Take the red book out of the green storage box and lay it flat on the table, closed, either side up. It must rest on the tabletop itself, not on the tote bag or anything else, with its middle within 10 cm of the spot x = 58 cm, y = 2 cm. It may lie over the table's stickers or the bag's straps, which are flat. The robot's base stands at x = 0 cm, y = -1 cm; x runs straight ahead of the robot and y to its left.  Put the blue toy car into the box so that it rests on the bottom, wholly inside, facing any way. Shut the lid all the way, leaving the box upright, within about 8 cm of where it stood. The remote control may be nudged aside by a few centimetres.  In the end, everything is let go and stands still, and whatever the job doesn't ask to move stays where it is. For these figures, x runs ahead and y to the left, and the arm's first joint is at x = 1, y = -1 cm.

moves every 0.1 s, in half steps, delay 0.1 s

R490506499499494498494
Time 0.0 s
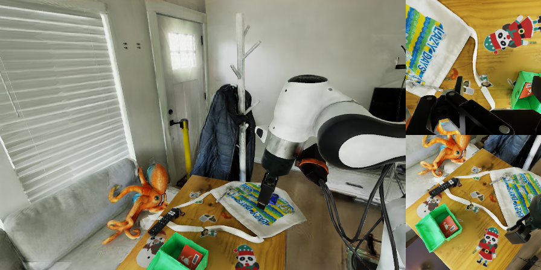C521 R540595371484598516453507412087e665538323

R482510497498488497494
R454526494495470489500
R427540489492452484500
R397554487489436479500
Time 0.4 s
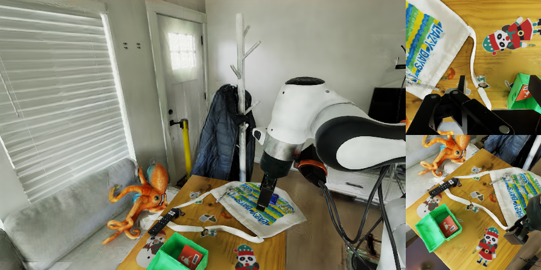C521 R539597370485598515460508409081e663537325

R377560488486428474500
R363564489484422470500
R355566492484420470500
R352566494484418470500
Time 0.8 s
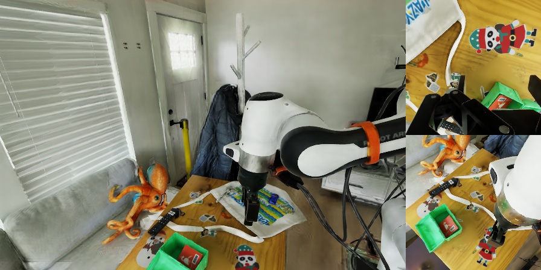C521 R525606367493600506495506400081e646530335

R355566494484418470500
R359564494484418467500
R360562496486418466500
R361560497489418467500
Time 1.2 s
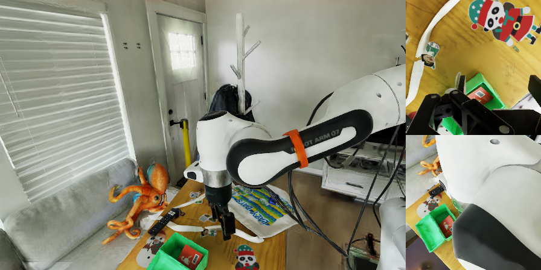C521 R509616364503600498531497405081e623528345

R361560497490420469500
R376554498490430473500
R387546498491438475500
R412530503493454481500
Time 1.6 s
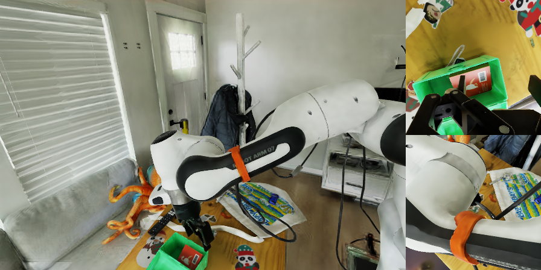C521 R492626362518598497564486424081e597536352

R432514505496466486500
R455502507497478492500
R471492506500486496500
R481488507501492497500
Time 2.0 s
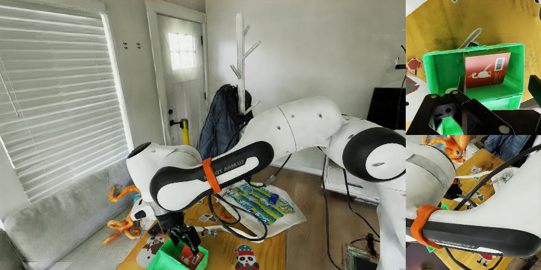C521 R482632362526597498576478439081e582545355

R488486507502494496500
R490488506502494496500
R492492505502494496500
R490496504
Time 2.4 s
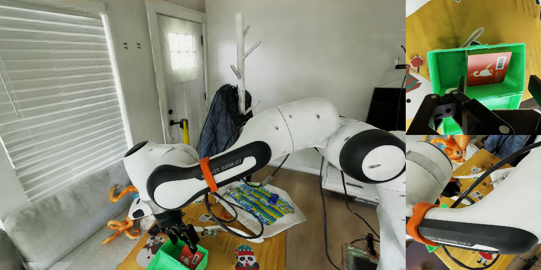C521 R482630362527596498577478440081e581546355

R492500503
R494500501
hold
hold
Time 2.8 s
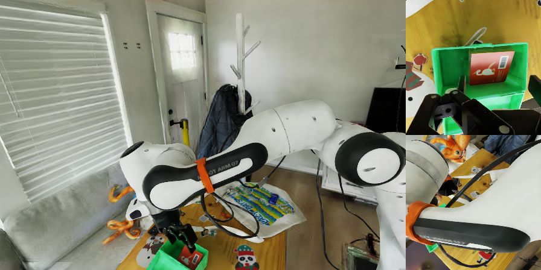C521 R481630363528596499578477441081e579548356

hold
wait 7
R511508507
R520516516
R530532526500498500500
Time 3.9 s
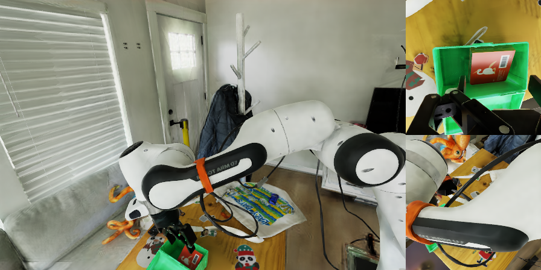C521 R480630363528596499578477441081e579548356

R537540533
R536538534
R530536526
R525532517
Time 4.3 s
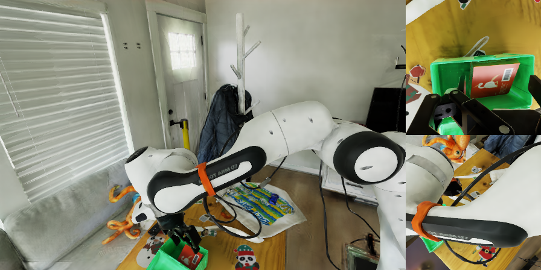C521 R484636366530595499578475442081e580548357

R518524510
R518520505
R518516505
R518512505
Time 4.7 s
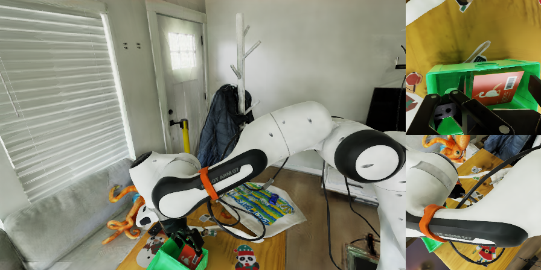C521 R485640366530595499578475442081e581547357

R517508504
R515504505
R513502506
R511504507
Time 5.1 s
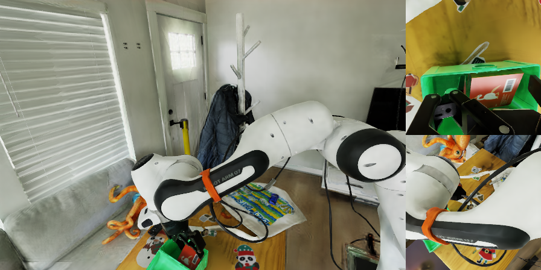C521 R486641366530595499578475443081e581546357

R509506506
R509512506
R507514507
R507516507
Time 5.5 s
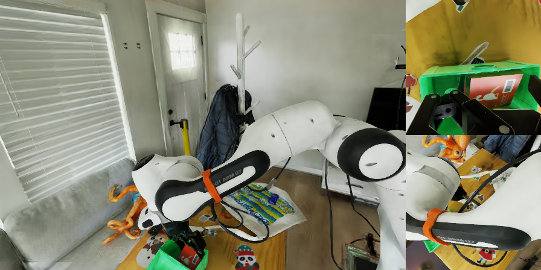C521 R486641366530596499578475443081e582546357

R508516509
R508512509
R508510509
R506508510
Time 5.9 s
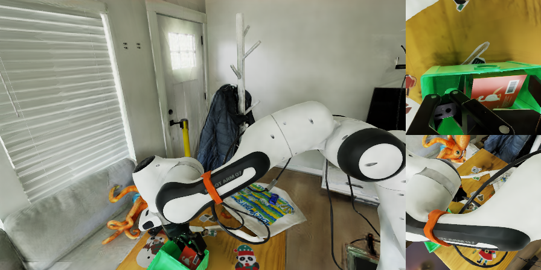C521 R487642366529596499578476443081e582546357

R506508510
R506506510
R507504507
R508500505
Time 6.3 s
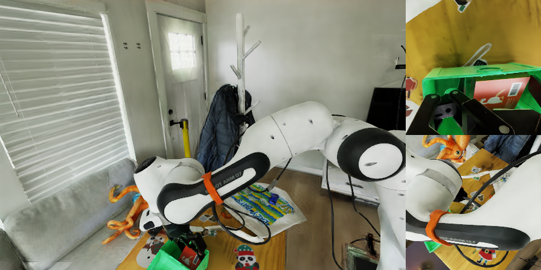C521 R487643367529596500578476442081e582546357

R504498500
R503496498
hold
hold
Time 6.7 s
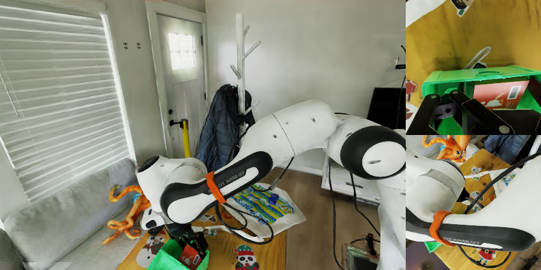C521 R487643367528596500578477442081e583545357

hold
R498502497
R498502497
R498502497
R498502497
R498502497
R497502499499498503500
R497500499501498506500
R497498499505500508500
R500496500506500510500
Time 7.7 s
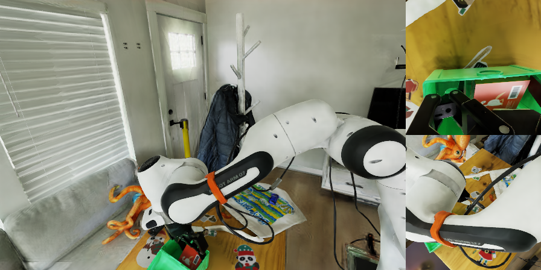C521 R487643367526596500579479442081e584544356

R503492501509500511500
R504490502512500511500
R505488504512502511500
R506488506515502512500
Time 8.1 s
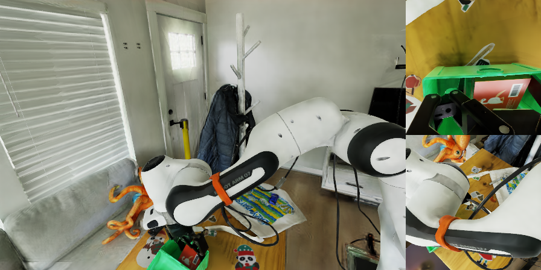C521 R486643367521598501580483443081e586543356

R507488507516502511500
R509490506516504511500
R509494506516504511500
R509496506516504511500
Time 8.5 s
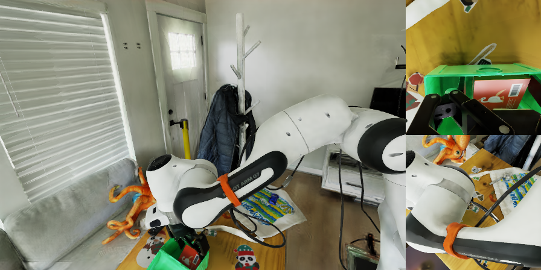C521 R486642367516599505581490443081e590540355

R509502506513502509500
R510508508511502507500
R510510508509504504500
R510508508510504501500
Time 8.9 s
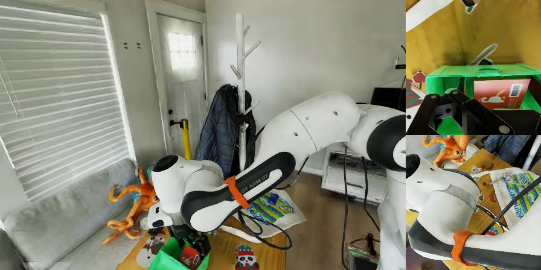C521 R486642367511599508582495442081e592539354

R509506506510504501500
R507506507509504499500
R507502507507504500460
R506498506507502500460
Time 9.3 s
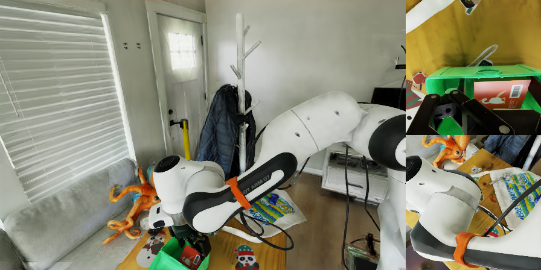C521 R486642367511599509581496442079e593538353

R506500506507502500460
R503504505506502499460
R501504506506502499460
R501504506504502500460
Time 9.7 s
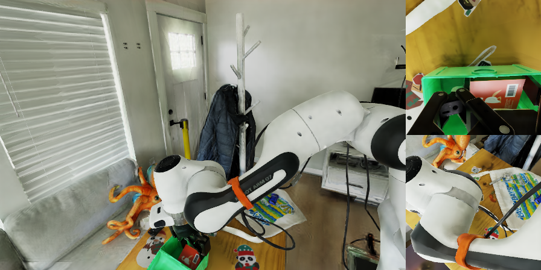C521 R487642368511599509581497442070e593538353

R501504506
R501504506
R501504506
R501504506
R501504506
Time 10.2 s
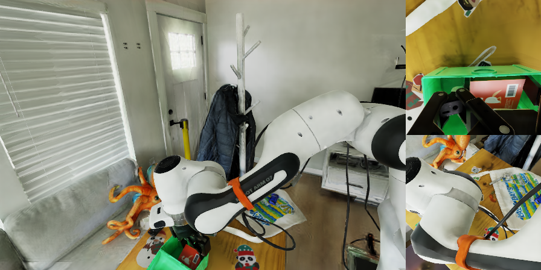C521 R487642368511599510581497441070e593538353

R500502504500502496490
R499502506499500491490
R497500507495500484490
R493496504492500476490
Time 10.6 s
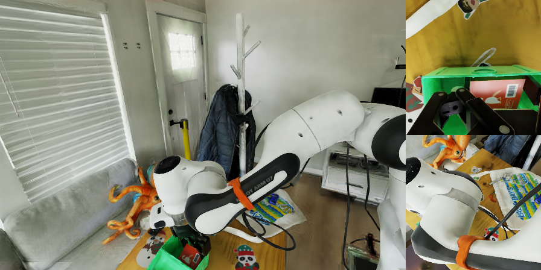C521 R488642368512599511580497441070e593538353

R484494501487498472490
R477494498484496470490
R475496494484496475490
R474496493484496479490
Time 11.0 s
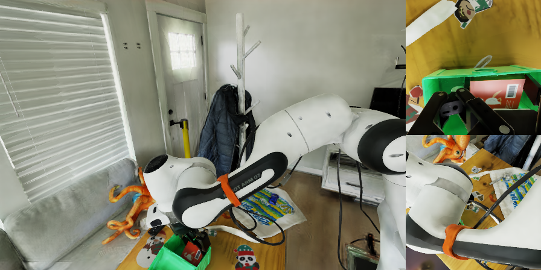C521 R489641370523597510579487440069e588541355

R476498489484496486490
R477500486486496492490
R480500484492494498490
R484500482498494504490
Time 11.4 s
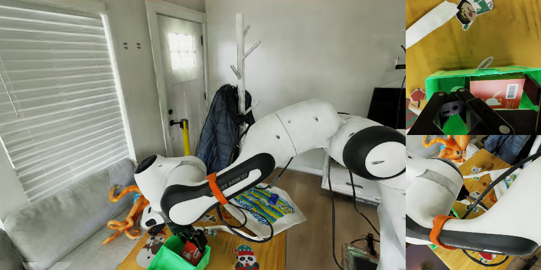C521 R488641371529595508578482440069e584544356

R487500480505494511490
R489502479513494518490
R495502477513496518490
R500500477512496516490
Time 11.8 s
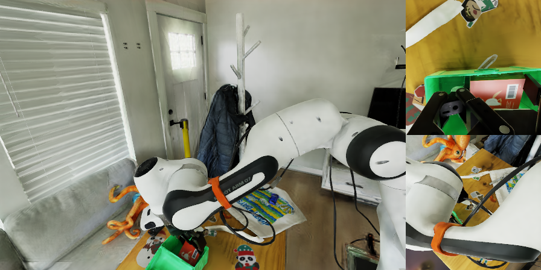C521 R486641371525596514579488440069e585544355

R502500480505498511490
R504498483500498507490
R502496485499498503490
R500494486501498497490
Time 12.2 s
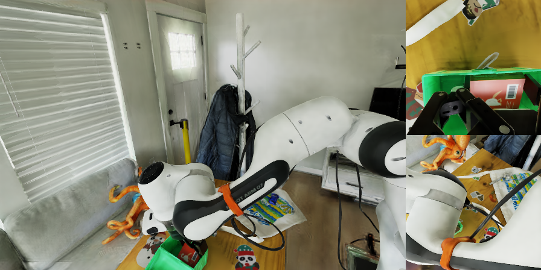C521 R486641370520596519580495440069e587541353

R499490484506498491490
R497486483512498485490
R495484484514500482490
R486484485513500480490
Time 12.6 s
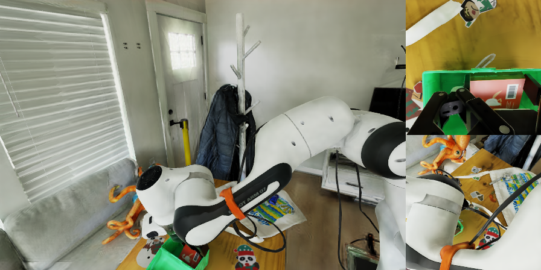C521 R487641369522595523581496441069e587541352

R481478493508500486490
R480472498503502489490
R482468502500502493490
R486464504
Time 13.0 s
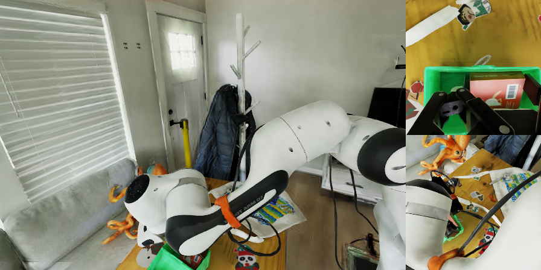C521 R488639368529591530581494441069e584544350

R487470501
R486476497
R488482496
R488484496
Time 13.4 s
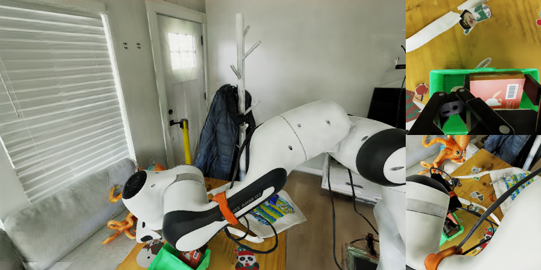C521 R488637369529591530580494440069e583544350

R488484496
R488484496
R487486494
R487492494
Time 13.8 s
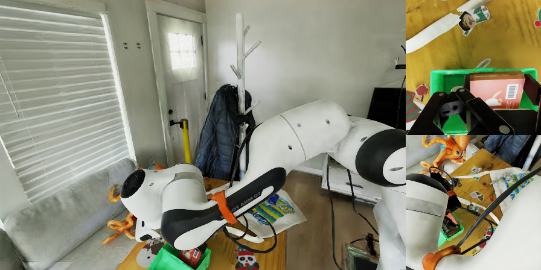C521 R488636369530590530580493440069e583544350

R490496495
R495500496
hold
hold
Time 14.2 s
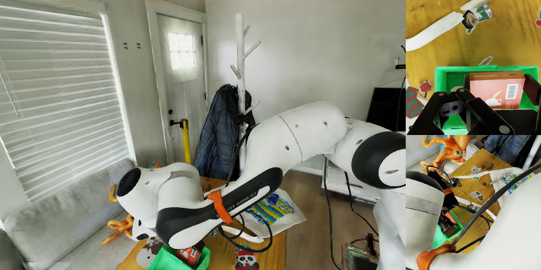C521 R486635369530590530580493441069e582545350

R502500496
R502500496
R502500496
R502500496
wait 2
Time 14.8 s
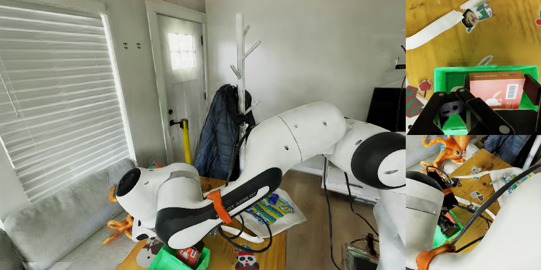C521 R486635368531591529580492441069e581546350

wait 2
R501486502
R501474502
R502446503
R506422506497500502490
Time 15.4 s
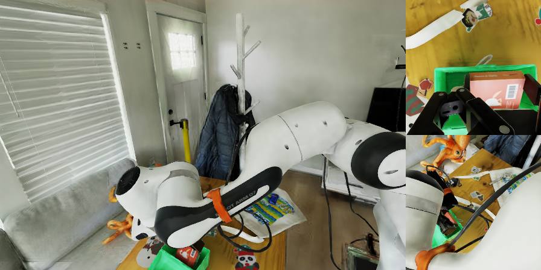C521 R486634368530591529580492441069e581546350

R516426521493500507490
R522440536487500513490
R536470560481500519490
R545498576477498524490
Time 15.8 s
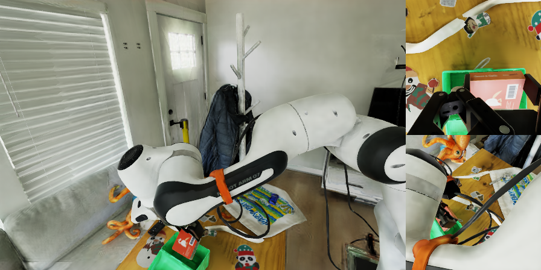C521 R486624371527593524581492441069e586543351

R547514567481498522490
R555522569479498523490
R557524568478498525490
R553522561480498524490
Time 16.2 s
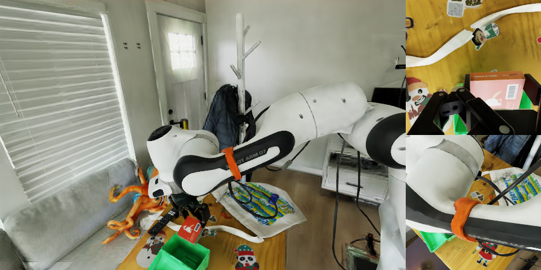C521 R490624382517598512582493443069e595538355

R557520568478500525490
R558522570477500527490
R552520560482500523490
R552530564485500521490
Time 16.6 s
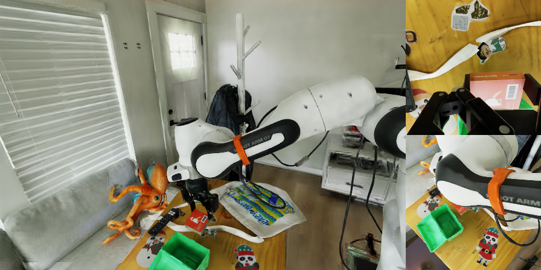C521 R495627392505600498583495444069e603534357

R550540561487500520490
R547544556487500517490
R547556556493500511490
R542560552498500508490
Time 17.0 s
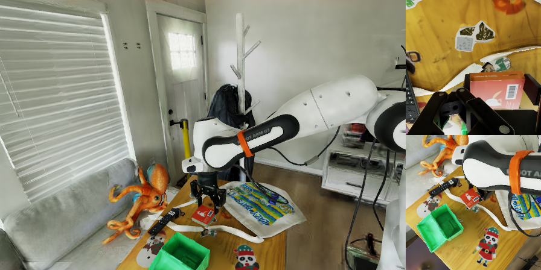C521 R500632402496599490583498444069e606533358

R537562543
R525548529
R519546523
R516542521
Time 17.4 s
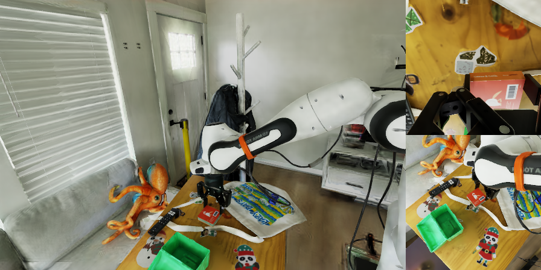C521 R504638408494599489583499445069e607533360

R516542521
R516540521
R514536519
R513532518
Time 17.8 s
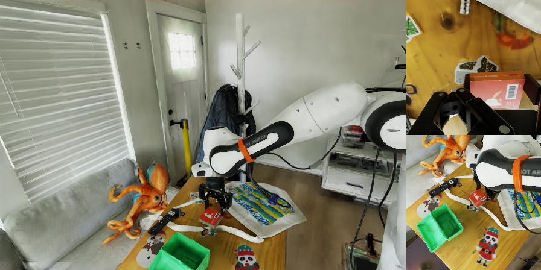C521 R506642410494599489583499445069e606534361

R511532514
R509532511
R508532509
R510528508
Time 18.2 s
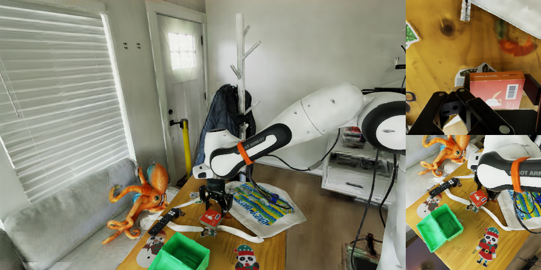C521 R506645411494599489583499445069e605534362

R510522508
R510516508
R510514508
R510514508
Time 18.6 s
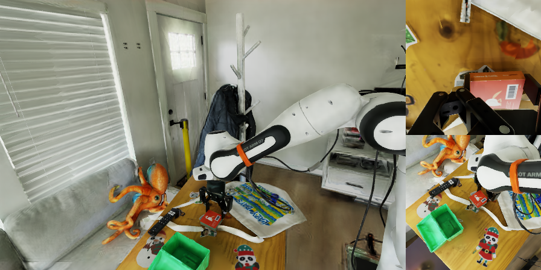C521 R506647411494599489583499445069e604535362

R509512506499502503514
R507508503498500501513
R506506501500500500513
R504504500500500500507
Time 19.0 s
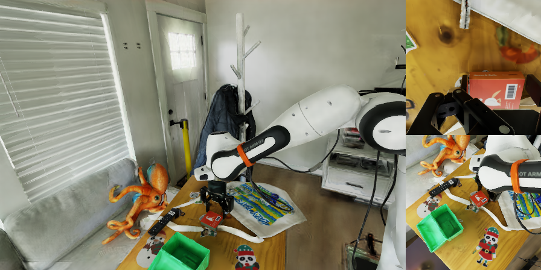C521 R507648412493599489583500444075e604535362

hold
R499496498
R499496498
R499496498
R499494498
R499496498
R499496498
R499496498
R499496498
R499496498
hold
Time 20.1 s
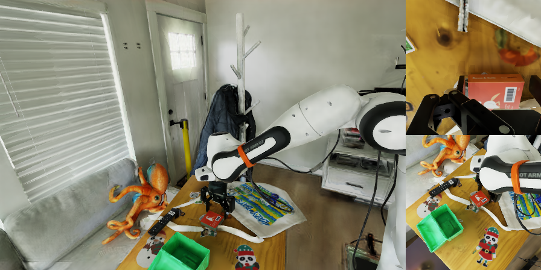C521 R507649412492599489583500444082e605535362

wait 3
R499486498
R499474498
R510442501
R521416503
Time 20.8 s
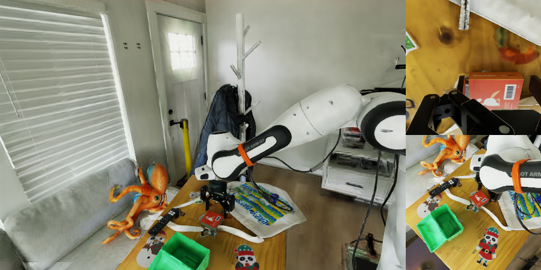C521 R507648412492599489583500444082e605534362

R555412515502500496489
R586418528505500497489
R624440543507500493481
R650462547509498492490
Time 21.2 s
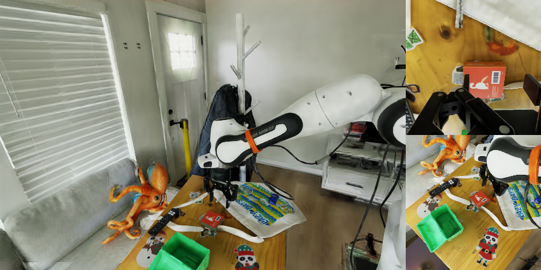C521 R512634414492599489583501445070e613531358

R667480548511498491484
R672490545511496491493
R673496542511496491491
R671500539511496491500
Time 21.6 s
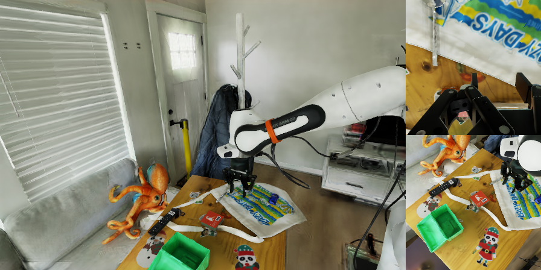C521 R533629422494599492584500445052e624529352

R670504537512496493500
R667506537512496493500
R651508533512498493500
R634508529512498493500
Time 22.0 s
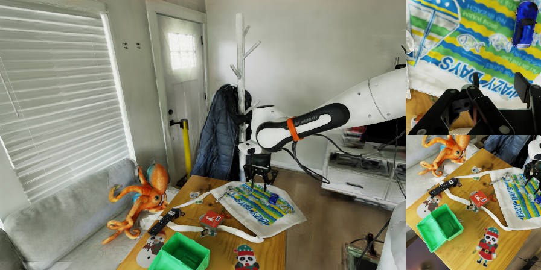C521 R557629428497600495584500446049e634528346

R599508523510498494500
R572508516508498495500
R545508512507498496500
R528508511507498496500
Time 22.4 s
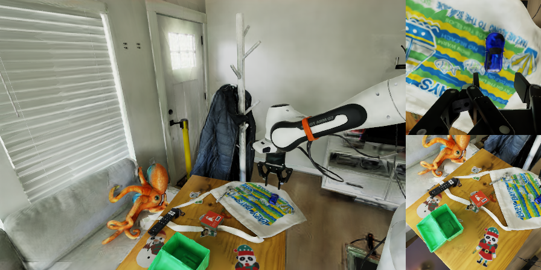C521 R570629431498600497584500446049e640528342

R521506511507498496500
R517506513507498496500
R517506513507498496500
R517506513507500496500
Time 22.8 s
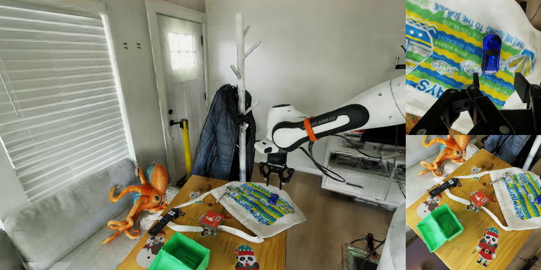C521 R571630430498600497585500447049e641529341

R514506510505500497500
R509504506
R504500502
hold
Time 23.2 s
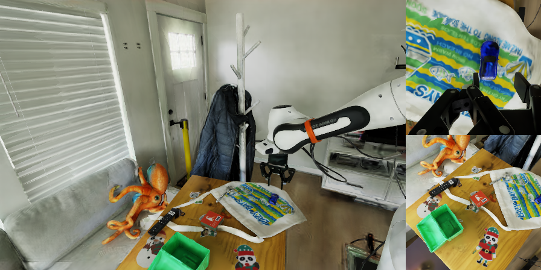C521 R573630432500600499585500448049e641529341

hold
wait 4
R498512501
R498524501500504500500
R497546502500506500500
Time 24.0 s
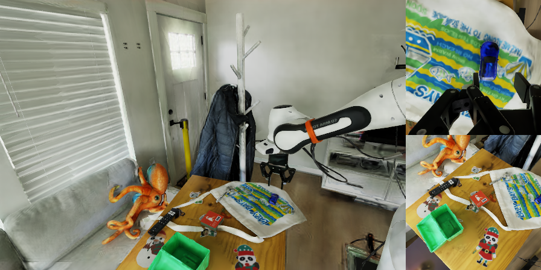C521 R573631432500600500585500447049e641529341

R498558504500506500500
R496562505499506498500
R497548507
R495542508
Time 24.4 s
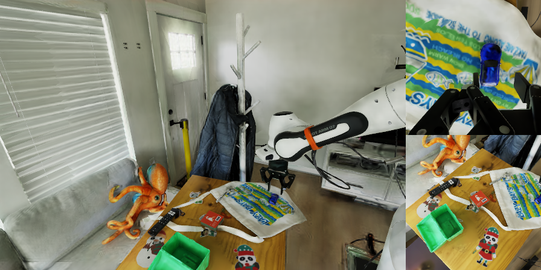C521 R573637431499600500584501445049e640528342

R496534509
R496532509
R497530507
R497528507
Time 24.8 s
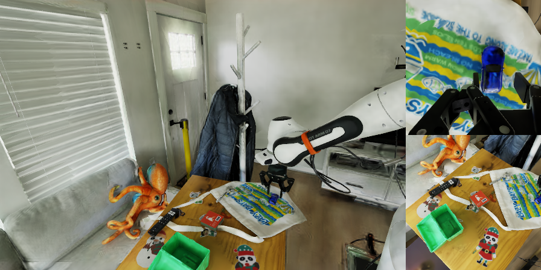C521 R573642431500600500584501445049e639528344

R497526507
R497526507
R498526508
R497522507
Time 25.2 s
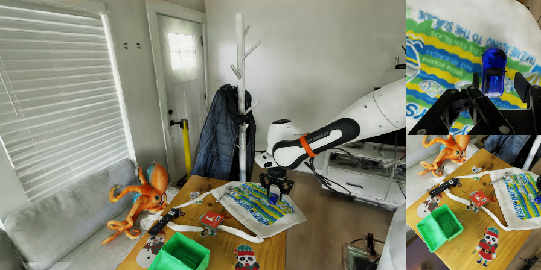C521 R573645431500600501584500445049e637528345

R497516507
R497512507
R497508507
R497508507498502501460
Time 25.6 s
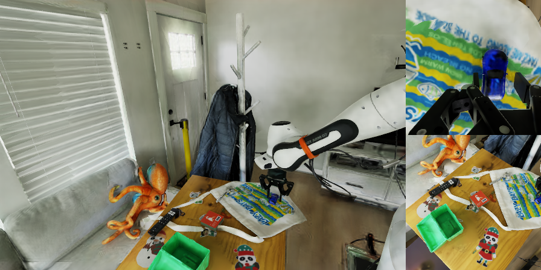C521 R573646432500600500584500445049e637528345

R497508507498502501460
R496506505498502501460
R494502501498500501464
R496500500498500501468
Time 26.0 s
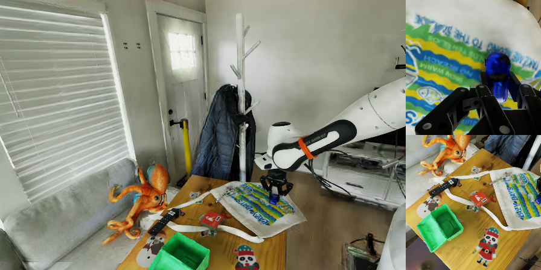C521 R573647432500600500583500444031e636528346

R494500499498500501468
R494500499498500501468
R494498499
R494498499
R494500499
hold
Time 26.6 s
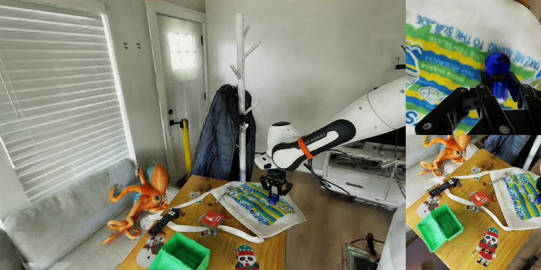C521 R573647433500600500583500444031e636528347

hold
hold
hold
hold
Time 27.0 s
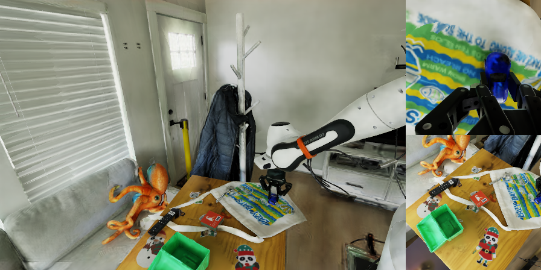C521 R572647433499600500583501444031e636528347

hold
R502486499
R502472499499502498490
R503436498499504498490
R503402498500508500490
R495384492503514501490
R489378483503518501490
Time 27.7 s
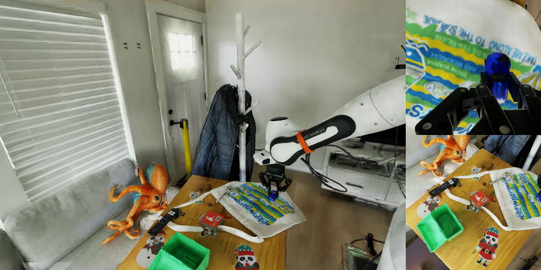C521 R572641433500600498582499443031e637528346

R464404461503528501490
R443432444503538501490
R417464425503548498490
R401482414502556496490
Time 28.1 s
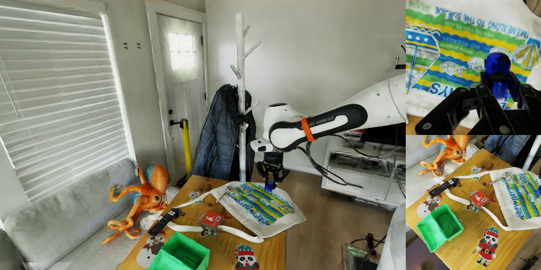C521 R565628429499600499574500433031e640528341

R392490407502560496490
R389492409501562497490
R386494416501564497490
R384494421502566496490
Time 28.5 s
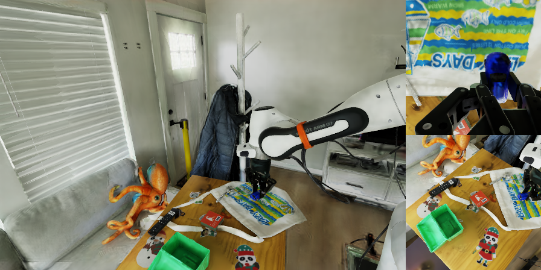C521 R548627414499600499552500415031e637528340

R381496424502566496490
R379496425502566496490
R377498424502564499490
R377498424502564499490
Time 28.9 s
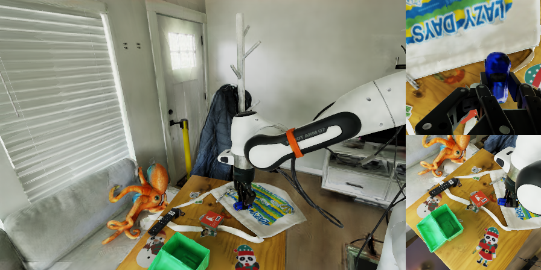C521 R532627401499600499526499404031e631528342

R375498425502566499490
R372496424502566499490
R371496425503566498490
R372496427503564498490
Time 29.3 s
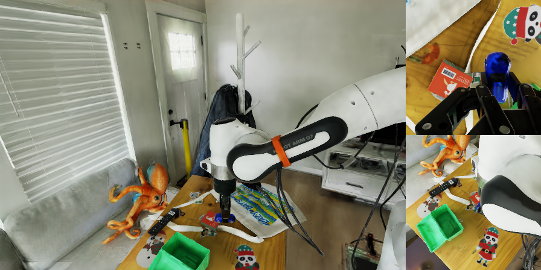C521 R512627385499600498491498400031e621529346

R374498431505564497490
R375498432507562496490
R387496444507556496490
R399494452506550494490
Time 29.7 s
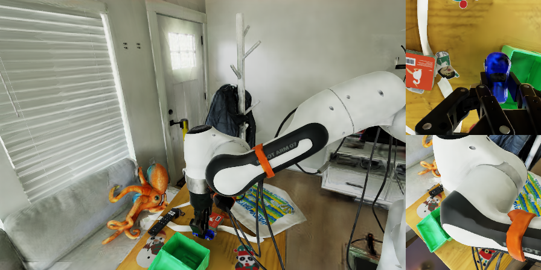C521 R495627373498600497464496407031e611531350

R425492471507538496490
R445490487507528496490
R469488503508518497490
R485486510508510497490
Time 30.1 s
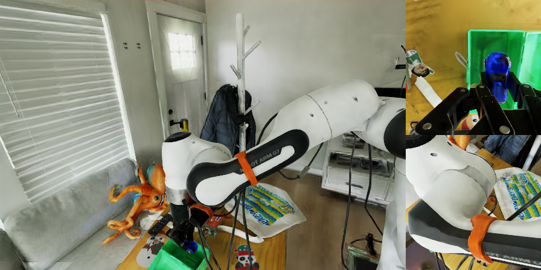C521 R482629364499600496445496416031e600535354

R496484512510506496490
R501482513510504496490
R501484513511504498490
R500484512509504499490
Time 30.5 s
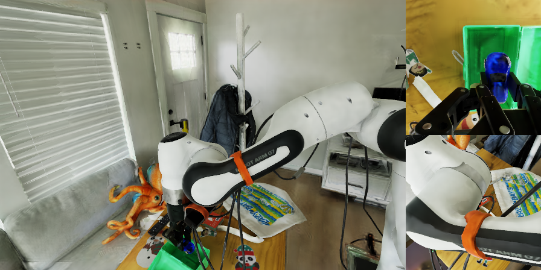C521 R480629364499600496443496418031e598536355

R503488508507502500490
R503492505
R503494505
R506496506
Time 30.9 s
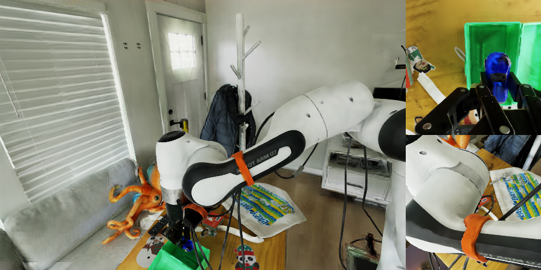C521 R480627365500600500442499418031e598536355

R505498504
R504498502
R504498500
R503498498
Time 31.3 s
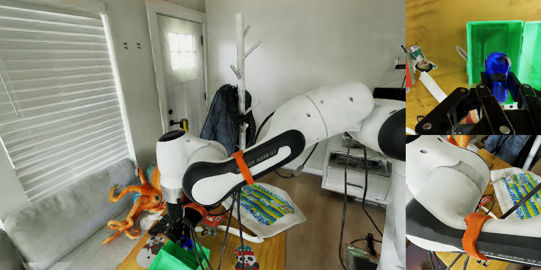C521 R480627366500600500442500419031e598536355

R503498498
hold
R504500500
R504500500
R504502500
R503502501
R503504501
R503514501
R502524499
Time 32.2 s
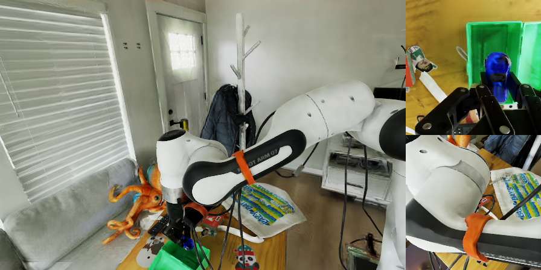C521 R480627365500600500442500418031e598536355

R499538498500498500490
R494548499
R488554500
R485554502
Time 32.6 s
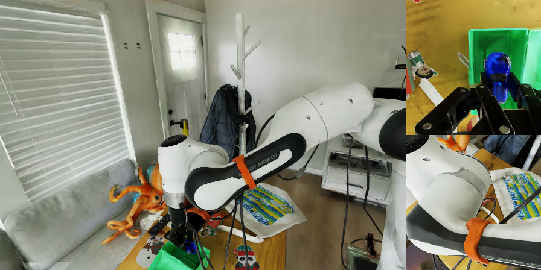C521 R482630365501600500442501418031e598536355

R483542503
R482538504
R482534504
R482532504
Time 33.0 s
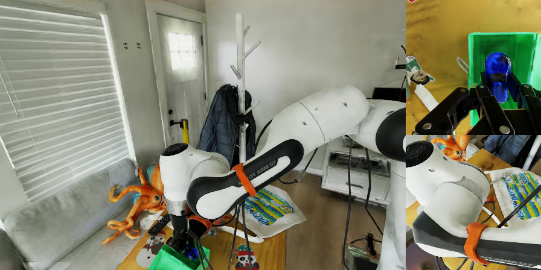C521 R483636365502600500443501418031e597536356

R482532504
R482530504
R480532506
R480530506
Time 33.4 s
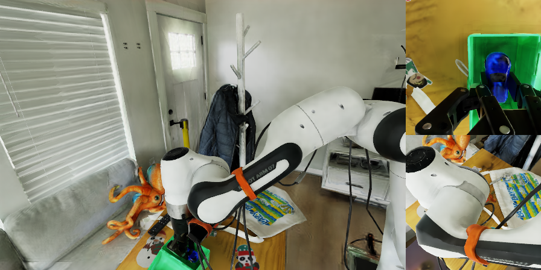C521 R483639364502600500444501417031e597537356

R480524506
R482520504
R482514504
R483512506
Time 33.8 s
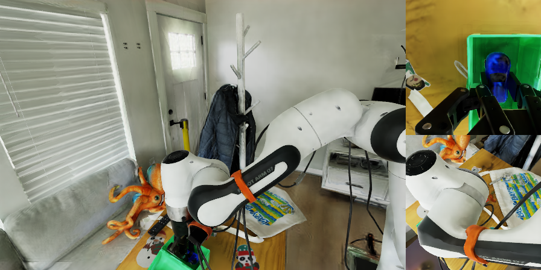C521 R483641364502600500444501417031e596537357

R483512506500502504514
R483512506500502504507
R484512505501502502507
R489510502
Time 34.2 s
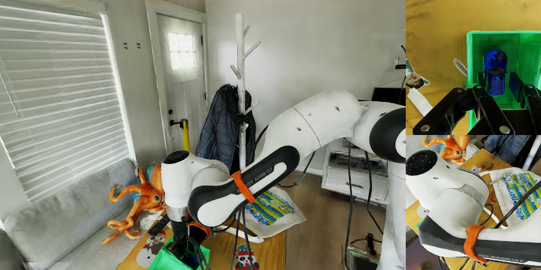C521 R482642365500600500443500418038e596537357

R492506498
R492500495
R493496497
R494494499
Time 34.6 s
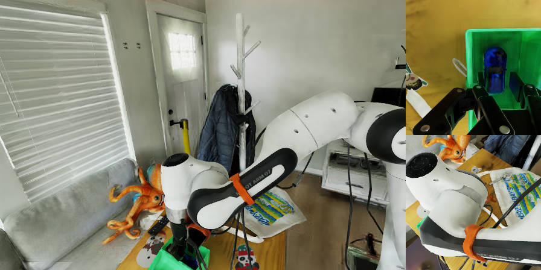C521 R481643365500600500443500418038e595538357

R496496500
hold
hold
hold
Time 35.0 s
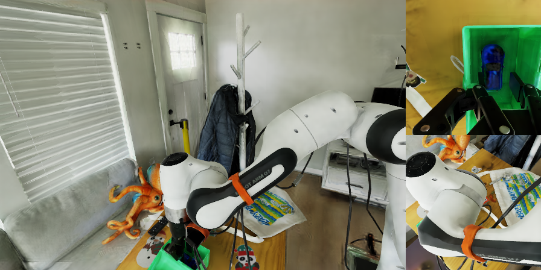C521 R480643365499600500443500418038e594538357

hold
R504498500
R504498500
R504498500
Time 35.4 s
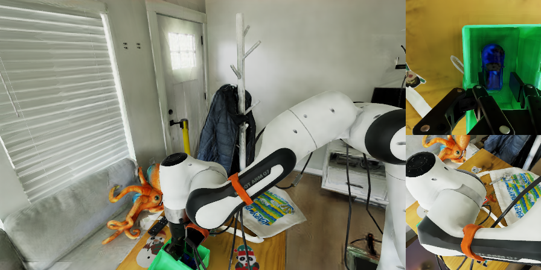C521 R480643365500600500443500418038e594538357

hold
hold
R502484499
R502470499
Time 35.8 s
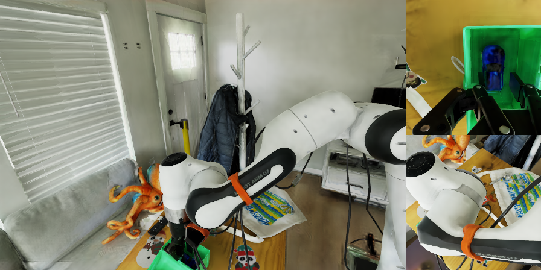C521 R480643365500600500443500418038e594538357

R502440499
R503414498
R507410493507490503500
R511416484510482505500
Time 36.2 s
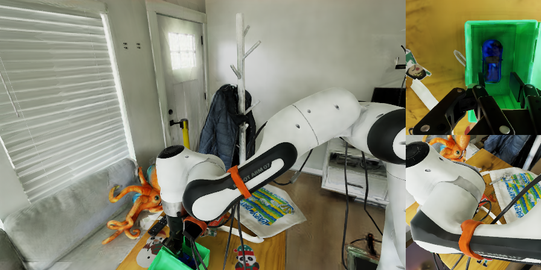C521 R479636366501600501443501418038e595538356

R518442472523464507506
R524464466535448506506
R531482459545436507508
R534492457550428509500
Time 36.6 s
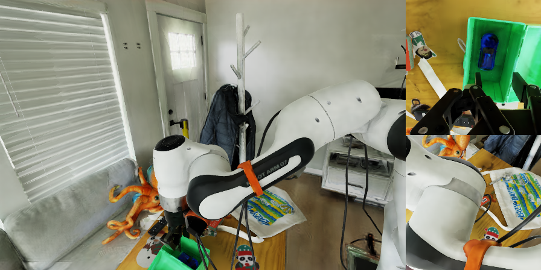C521 R479626363497599513456511411044e600535352

R537494458554424511507
R540494458554422511500
R544492461554422511507
R545492460556422510500
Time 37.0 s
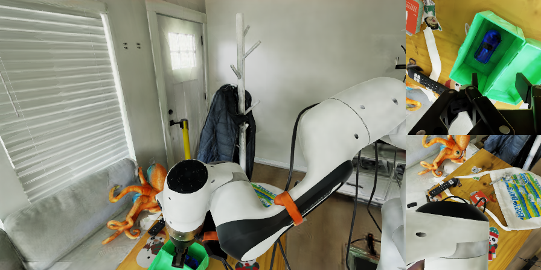C521 R480624356483591537488535407052e606532346

R547494461556422510508
R548498460555422508500
R543516463555422505500
R539530468555422505500
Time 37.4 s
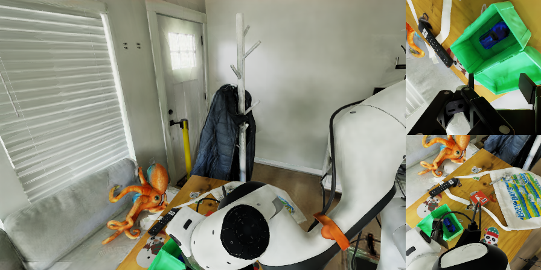C521 R482622350461576552518561423060e615530341

R531554474553426505500
R527570479548432505500
R523584483536444501500
R522592486527456497500
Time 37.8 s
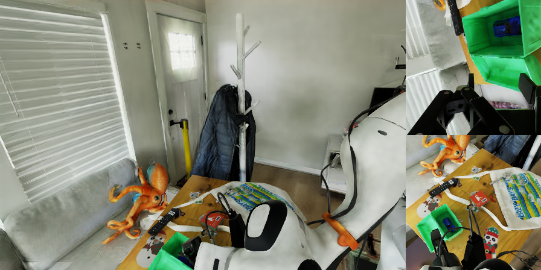C521 R482625347440559554535580452060e619529339

R520588487513470494500
R519582486505482492500
R521562489499490491500
R522546491497494492500
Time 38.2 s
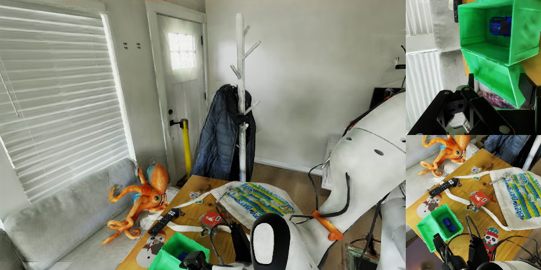C521 R483634346430550550540586470060e615530340

R522534493499496494500
R520528494499498494500
R521528496499498494500
R523528495497498492500
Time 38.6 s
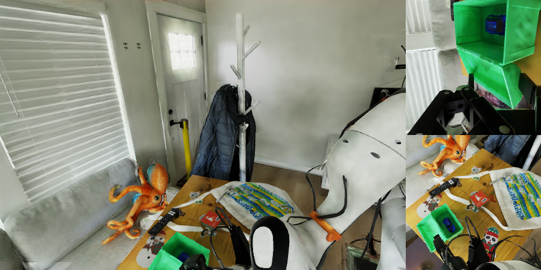C521 R482635345429551549541586470060e614530341

R522526498499498494500
R518520498
R511512498
R505504497
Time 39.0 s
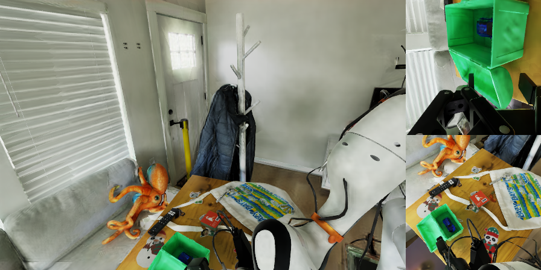C521 R485639345430552549543585470060e614530341

hold
hold
R500496500
R500496500
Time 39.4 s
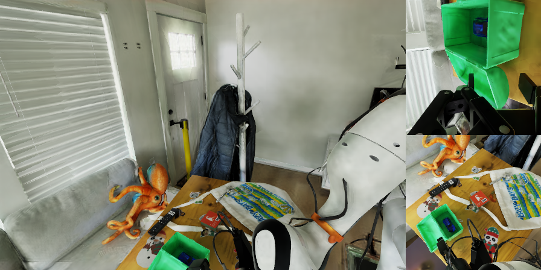C521 R485640345430553548544585470060e614530341

R498496501
R498496501
R498496501
R498496501
R498496501
R500496500
R496502505
R492508510
R485512514
R478518518
R474518519
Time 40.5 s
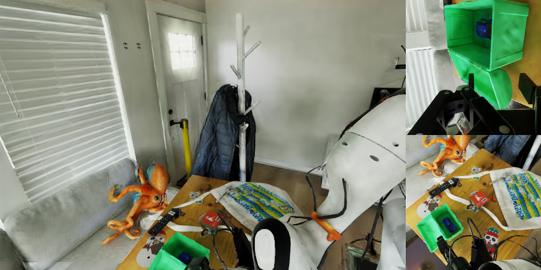C521 R485639346430552548543585471060e614530341

R467518519
R463518516
R462516515
R469516507494502499500
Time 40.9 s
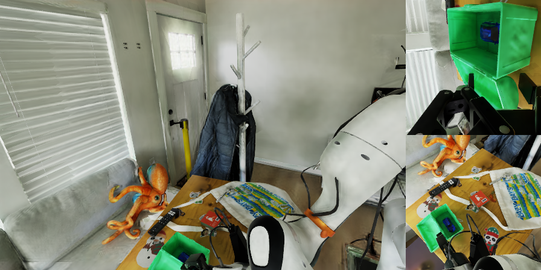C521 R483639348429551549543586471060e612530342

R476514503491504501500
R480508498482510509500
R482504495474516514500
R483498492467522519500
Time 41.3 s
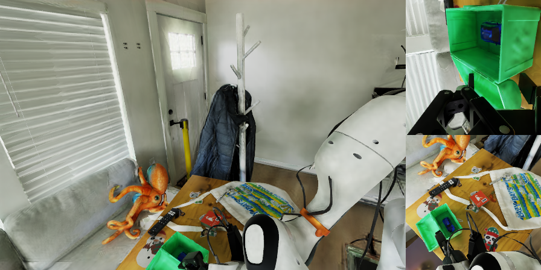C521 R481639349430552549539585465060e610531343

R483494492463526521500
R486490492462528522500
R490488492460530523500
R494484494458530524500
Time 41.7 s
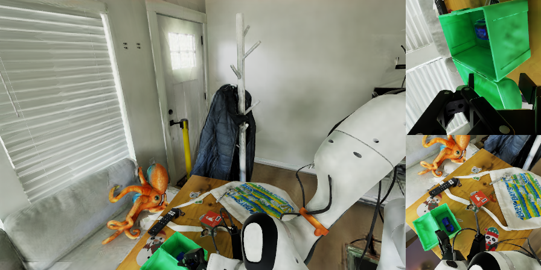C521 R479638349429552548526582449060e610531343

R500482496458532524500
R503476498458532524500
R504474500458532524500
R507472503458532524500
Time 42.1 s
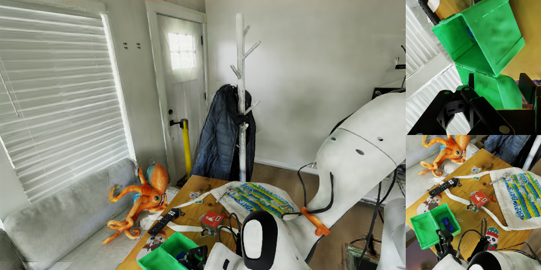C521 R479635348429552547504570429060e612530343

R510474505460532523500
R515476509459534521500
R519478512458534519500
R523480514458534519500
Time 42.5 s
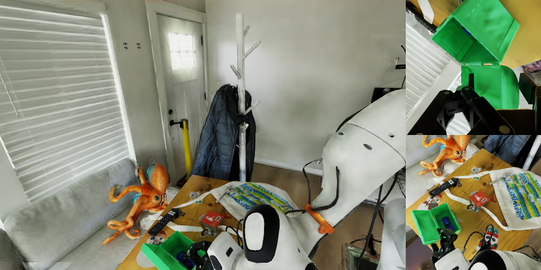C521 R479631347429553547485553417060e615530341

R527480516458534519500
R529482520458534519500
R532484520457534518500
R534488524458534517500
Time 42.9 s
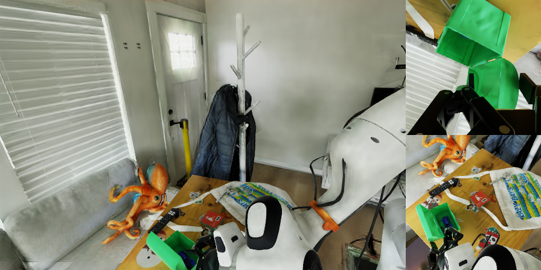C521 R480628349430555546468534412060e618529340

R535490525460534518500
R538492526460536518500
R538496526460536518500
R538500526461534517500
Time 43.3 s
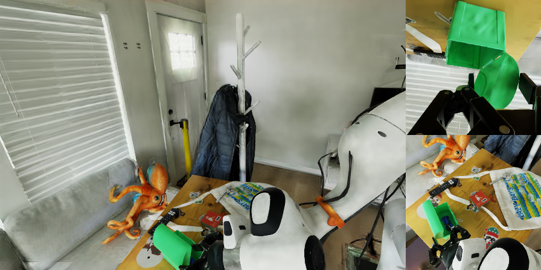C521 R484626352432557545450509414060e623529338

R538502526461532517500
R538504530468528513500
R537504533473524510500
R530504526483516506500
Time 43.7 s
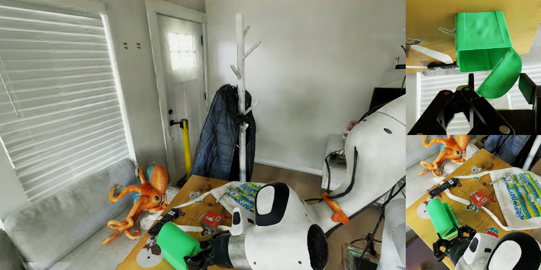C521 R487625356432559545438489422060e627528337

R528504522486512504500
R525504522489510502500
R521504518492508503500
R521504518494508501513
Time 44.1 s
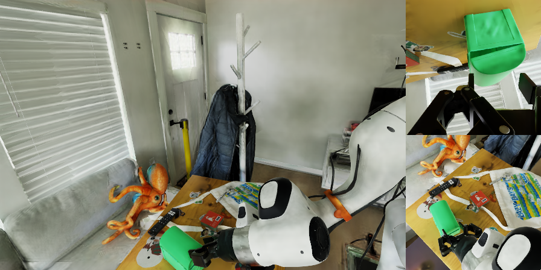C521 R490625358433559545435482426060e629528336

R520506516494506501513
R518506517494506501510
R519506519496504500514
R517506520496504500514
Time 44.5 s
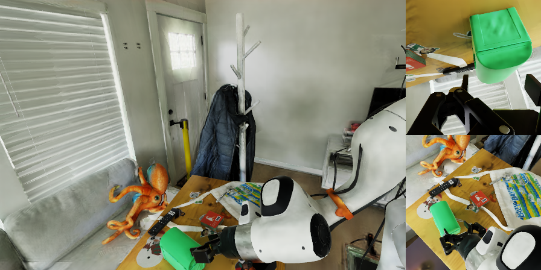C521 R492625360434560545433479429073e631528336

R514506515497502499511
R511504510
R508504505
R507504503
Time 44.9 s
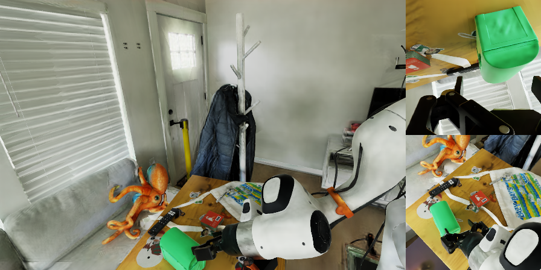C521 R493625362434560545432478430087e631528335

R507504503
R505504504
R505504504
R504502502
hold
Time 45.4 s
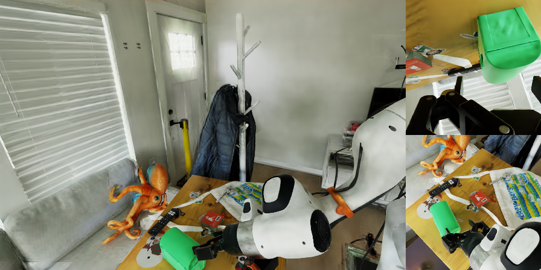C521 R494626363434560545432478430087e632528335

hold
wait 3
R501492494
R506482494
R516458488
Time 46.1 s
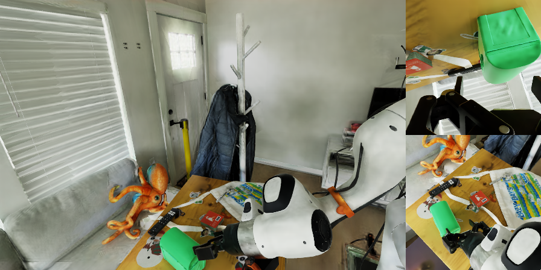C521 R494626363434560545432478430087e632528335

R527436483
R535424480
R539422480
R536440487
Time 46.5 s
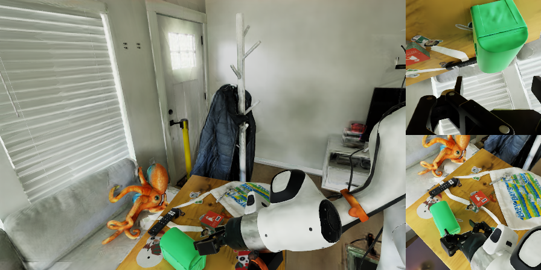C521 R495618360434560544432477430087e638529333

R532460494
R523484502
R516498507501504494500
R510506508501504494500
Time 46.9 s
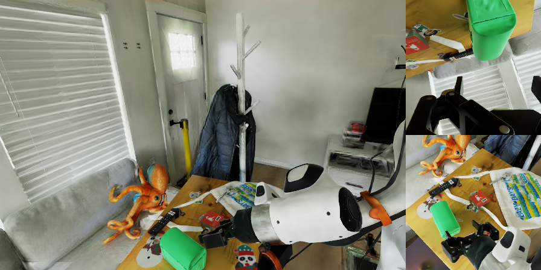C521 R499609358432559544434476429087e649531331

R505508508501504494500
R504508507501504494500
R504506507501504494500
R503506505
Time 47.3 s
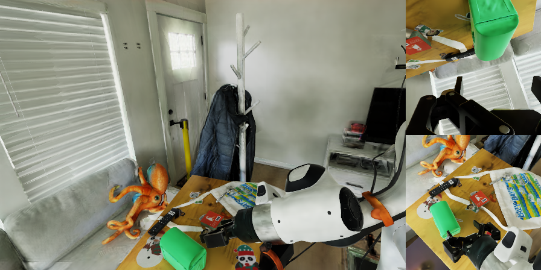C521 R500610358433559544433476430087e649531331

R501504502
hold
hold
hold
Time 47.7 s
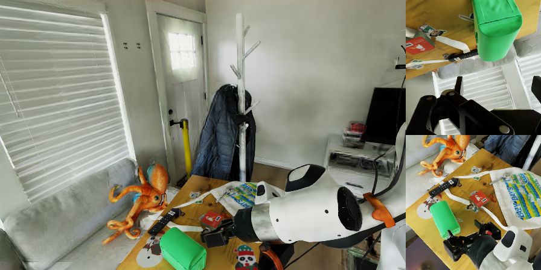C521 R501610359434560545432478430087e650531331

hold
hold
hold
hold
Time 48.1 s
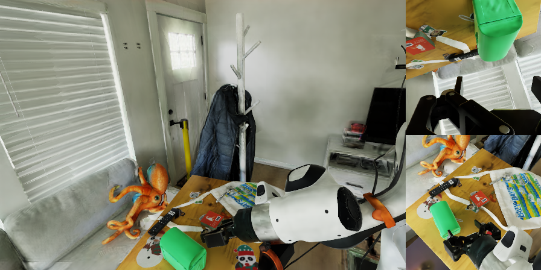C521 R501610359434560545432478430087e650531331

hold
hold
hold
hold
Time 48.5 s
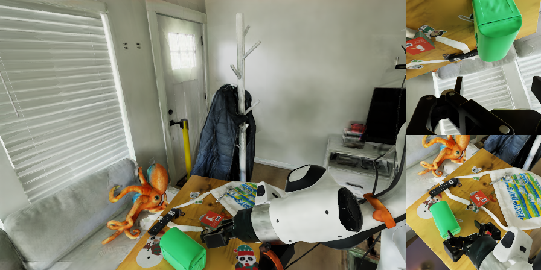C521 R501610358434560545432478430087e650531331

hold
hold
hold
hold
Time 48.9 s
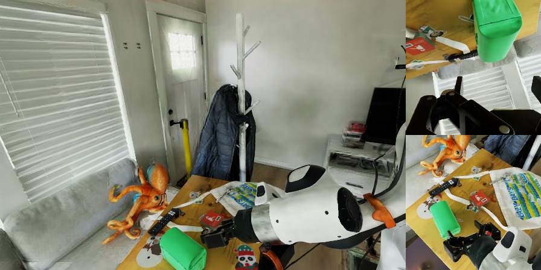C521 R501610358434560545432478430087e649531331

done
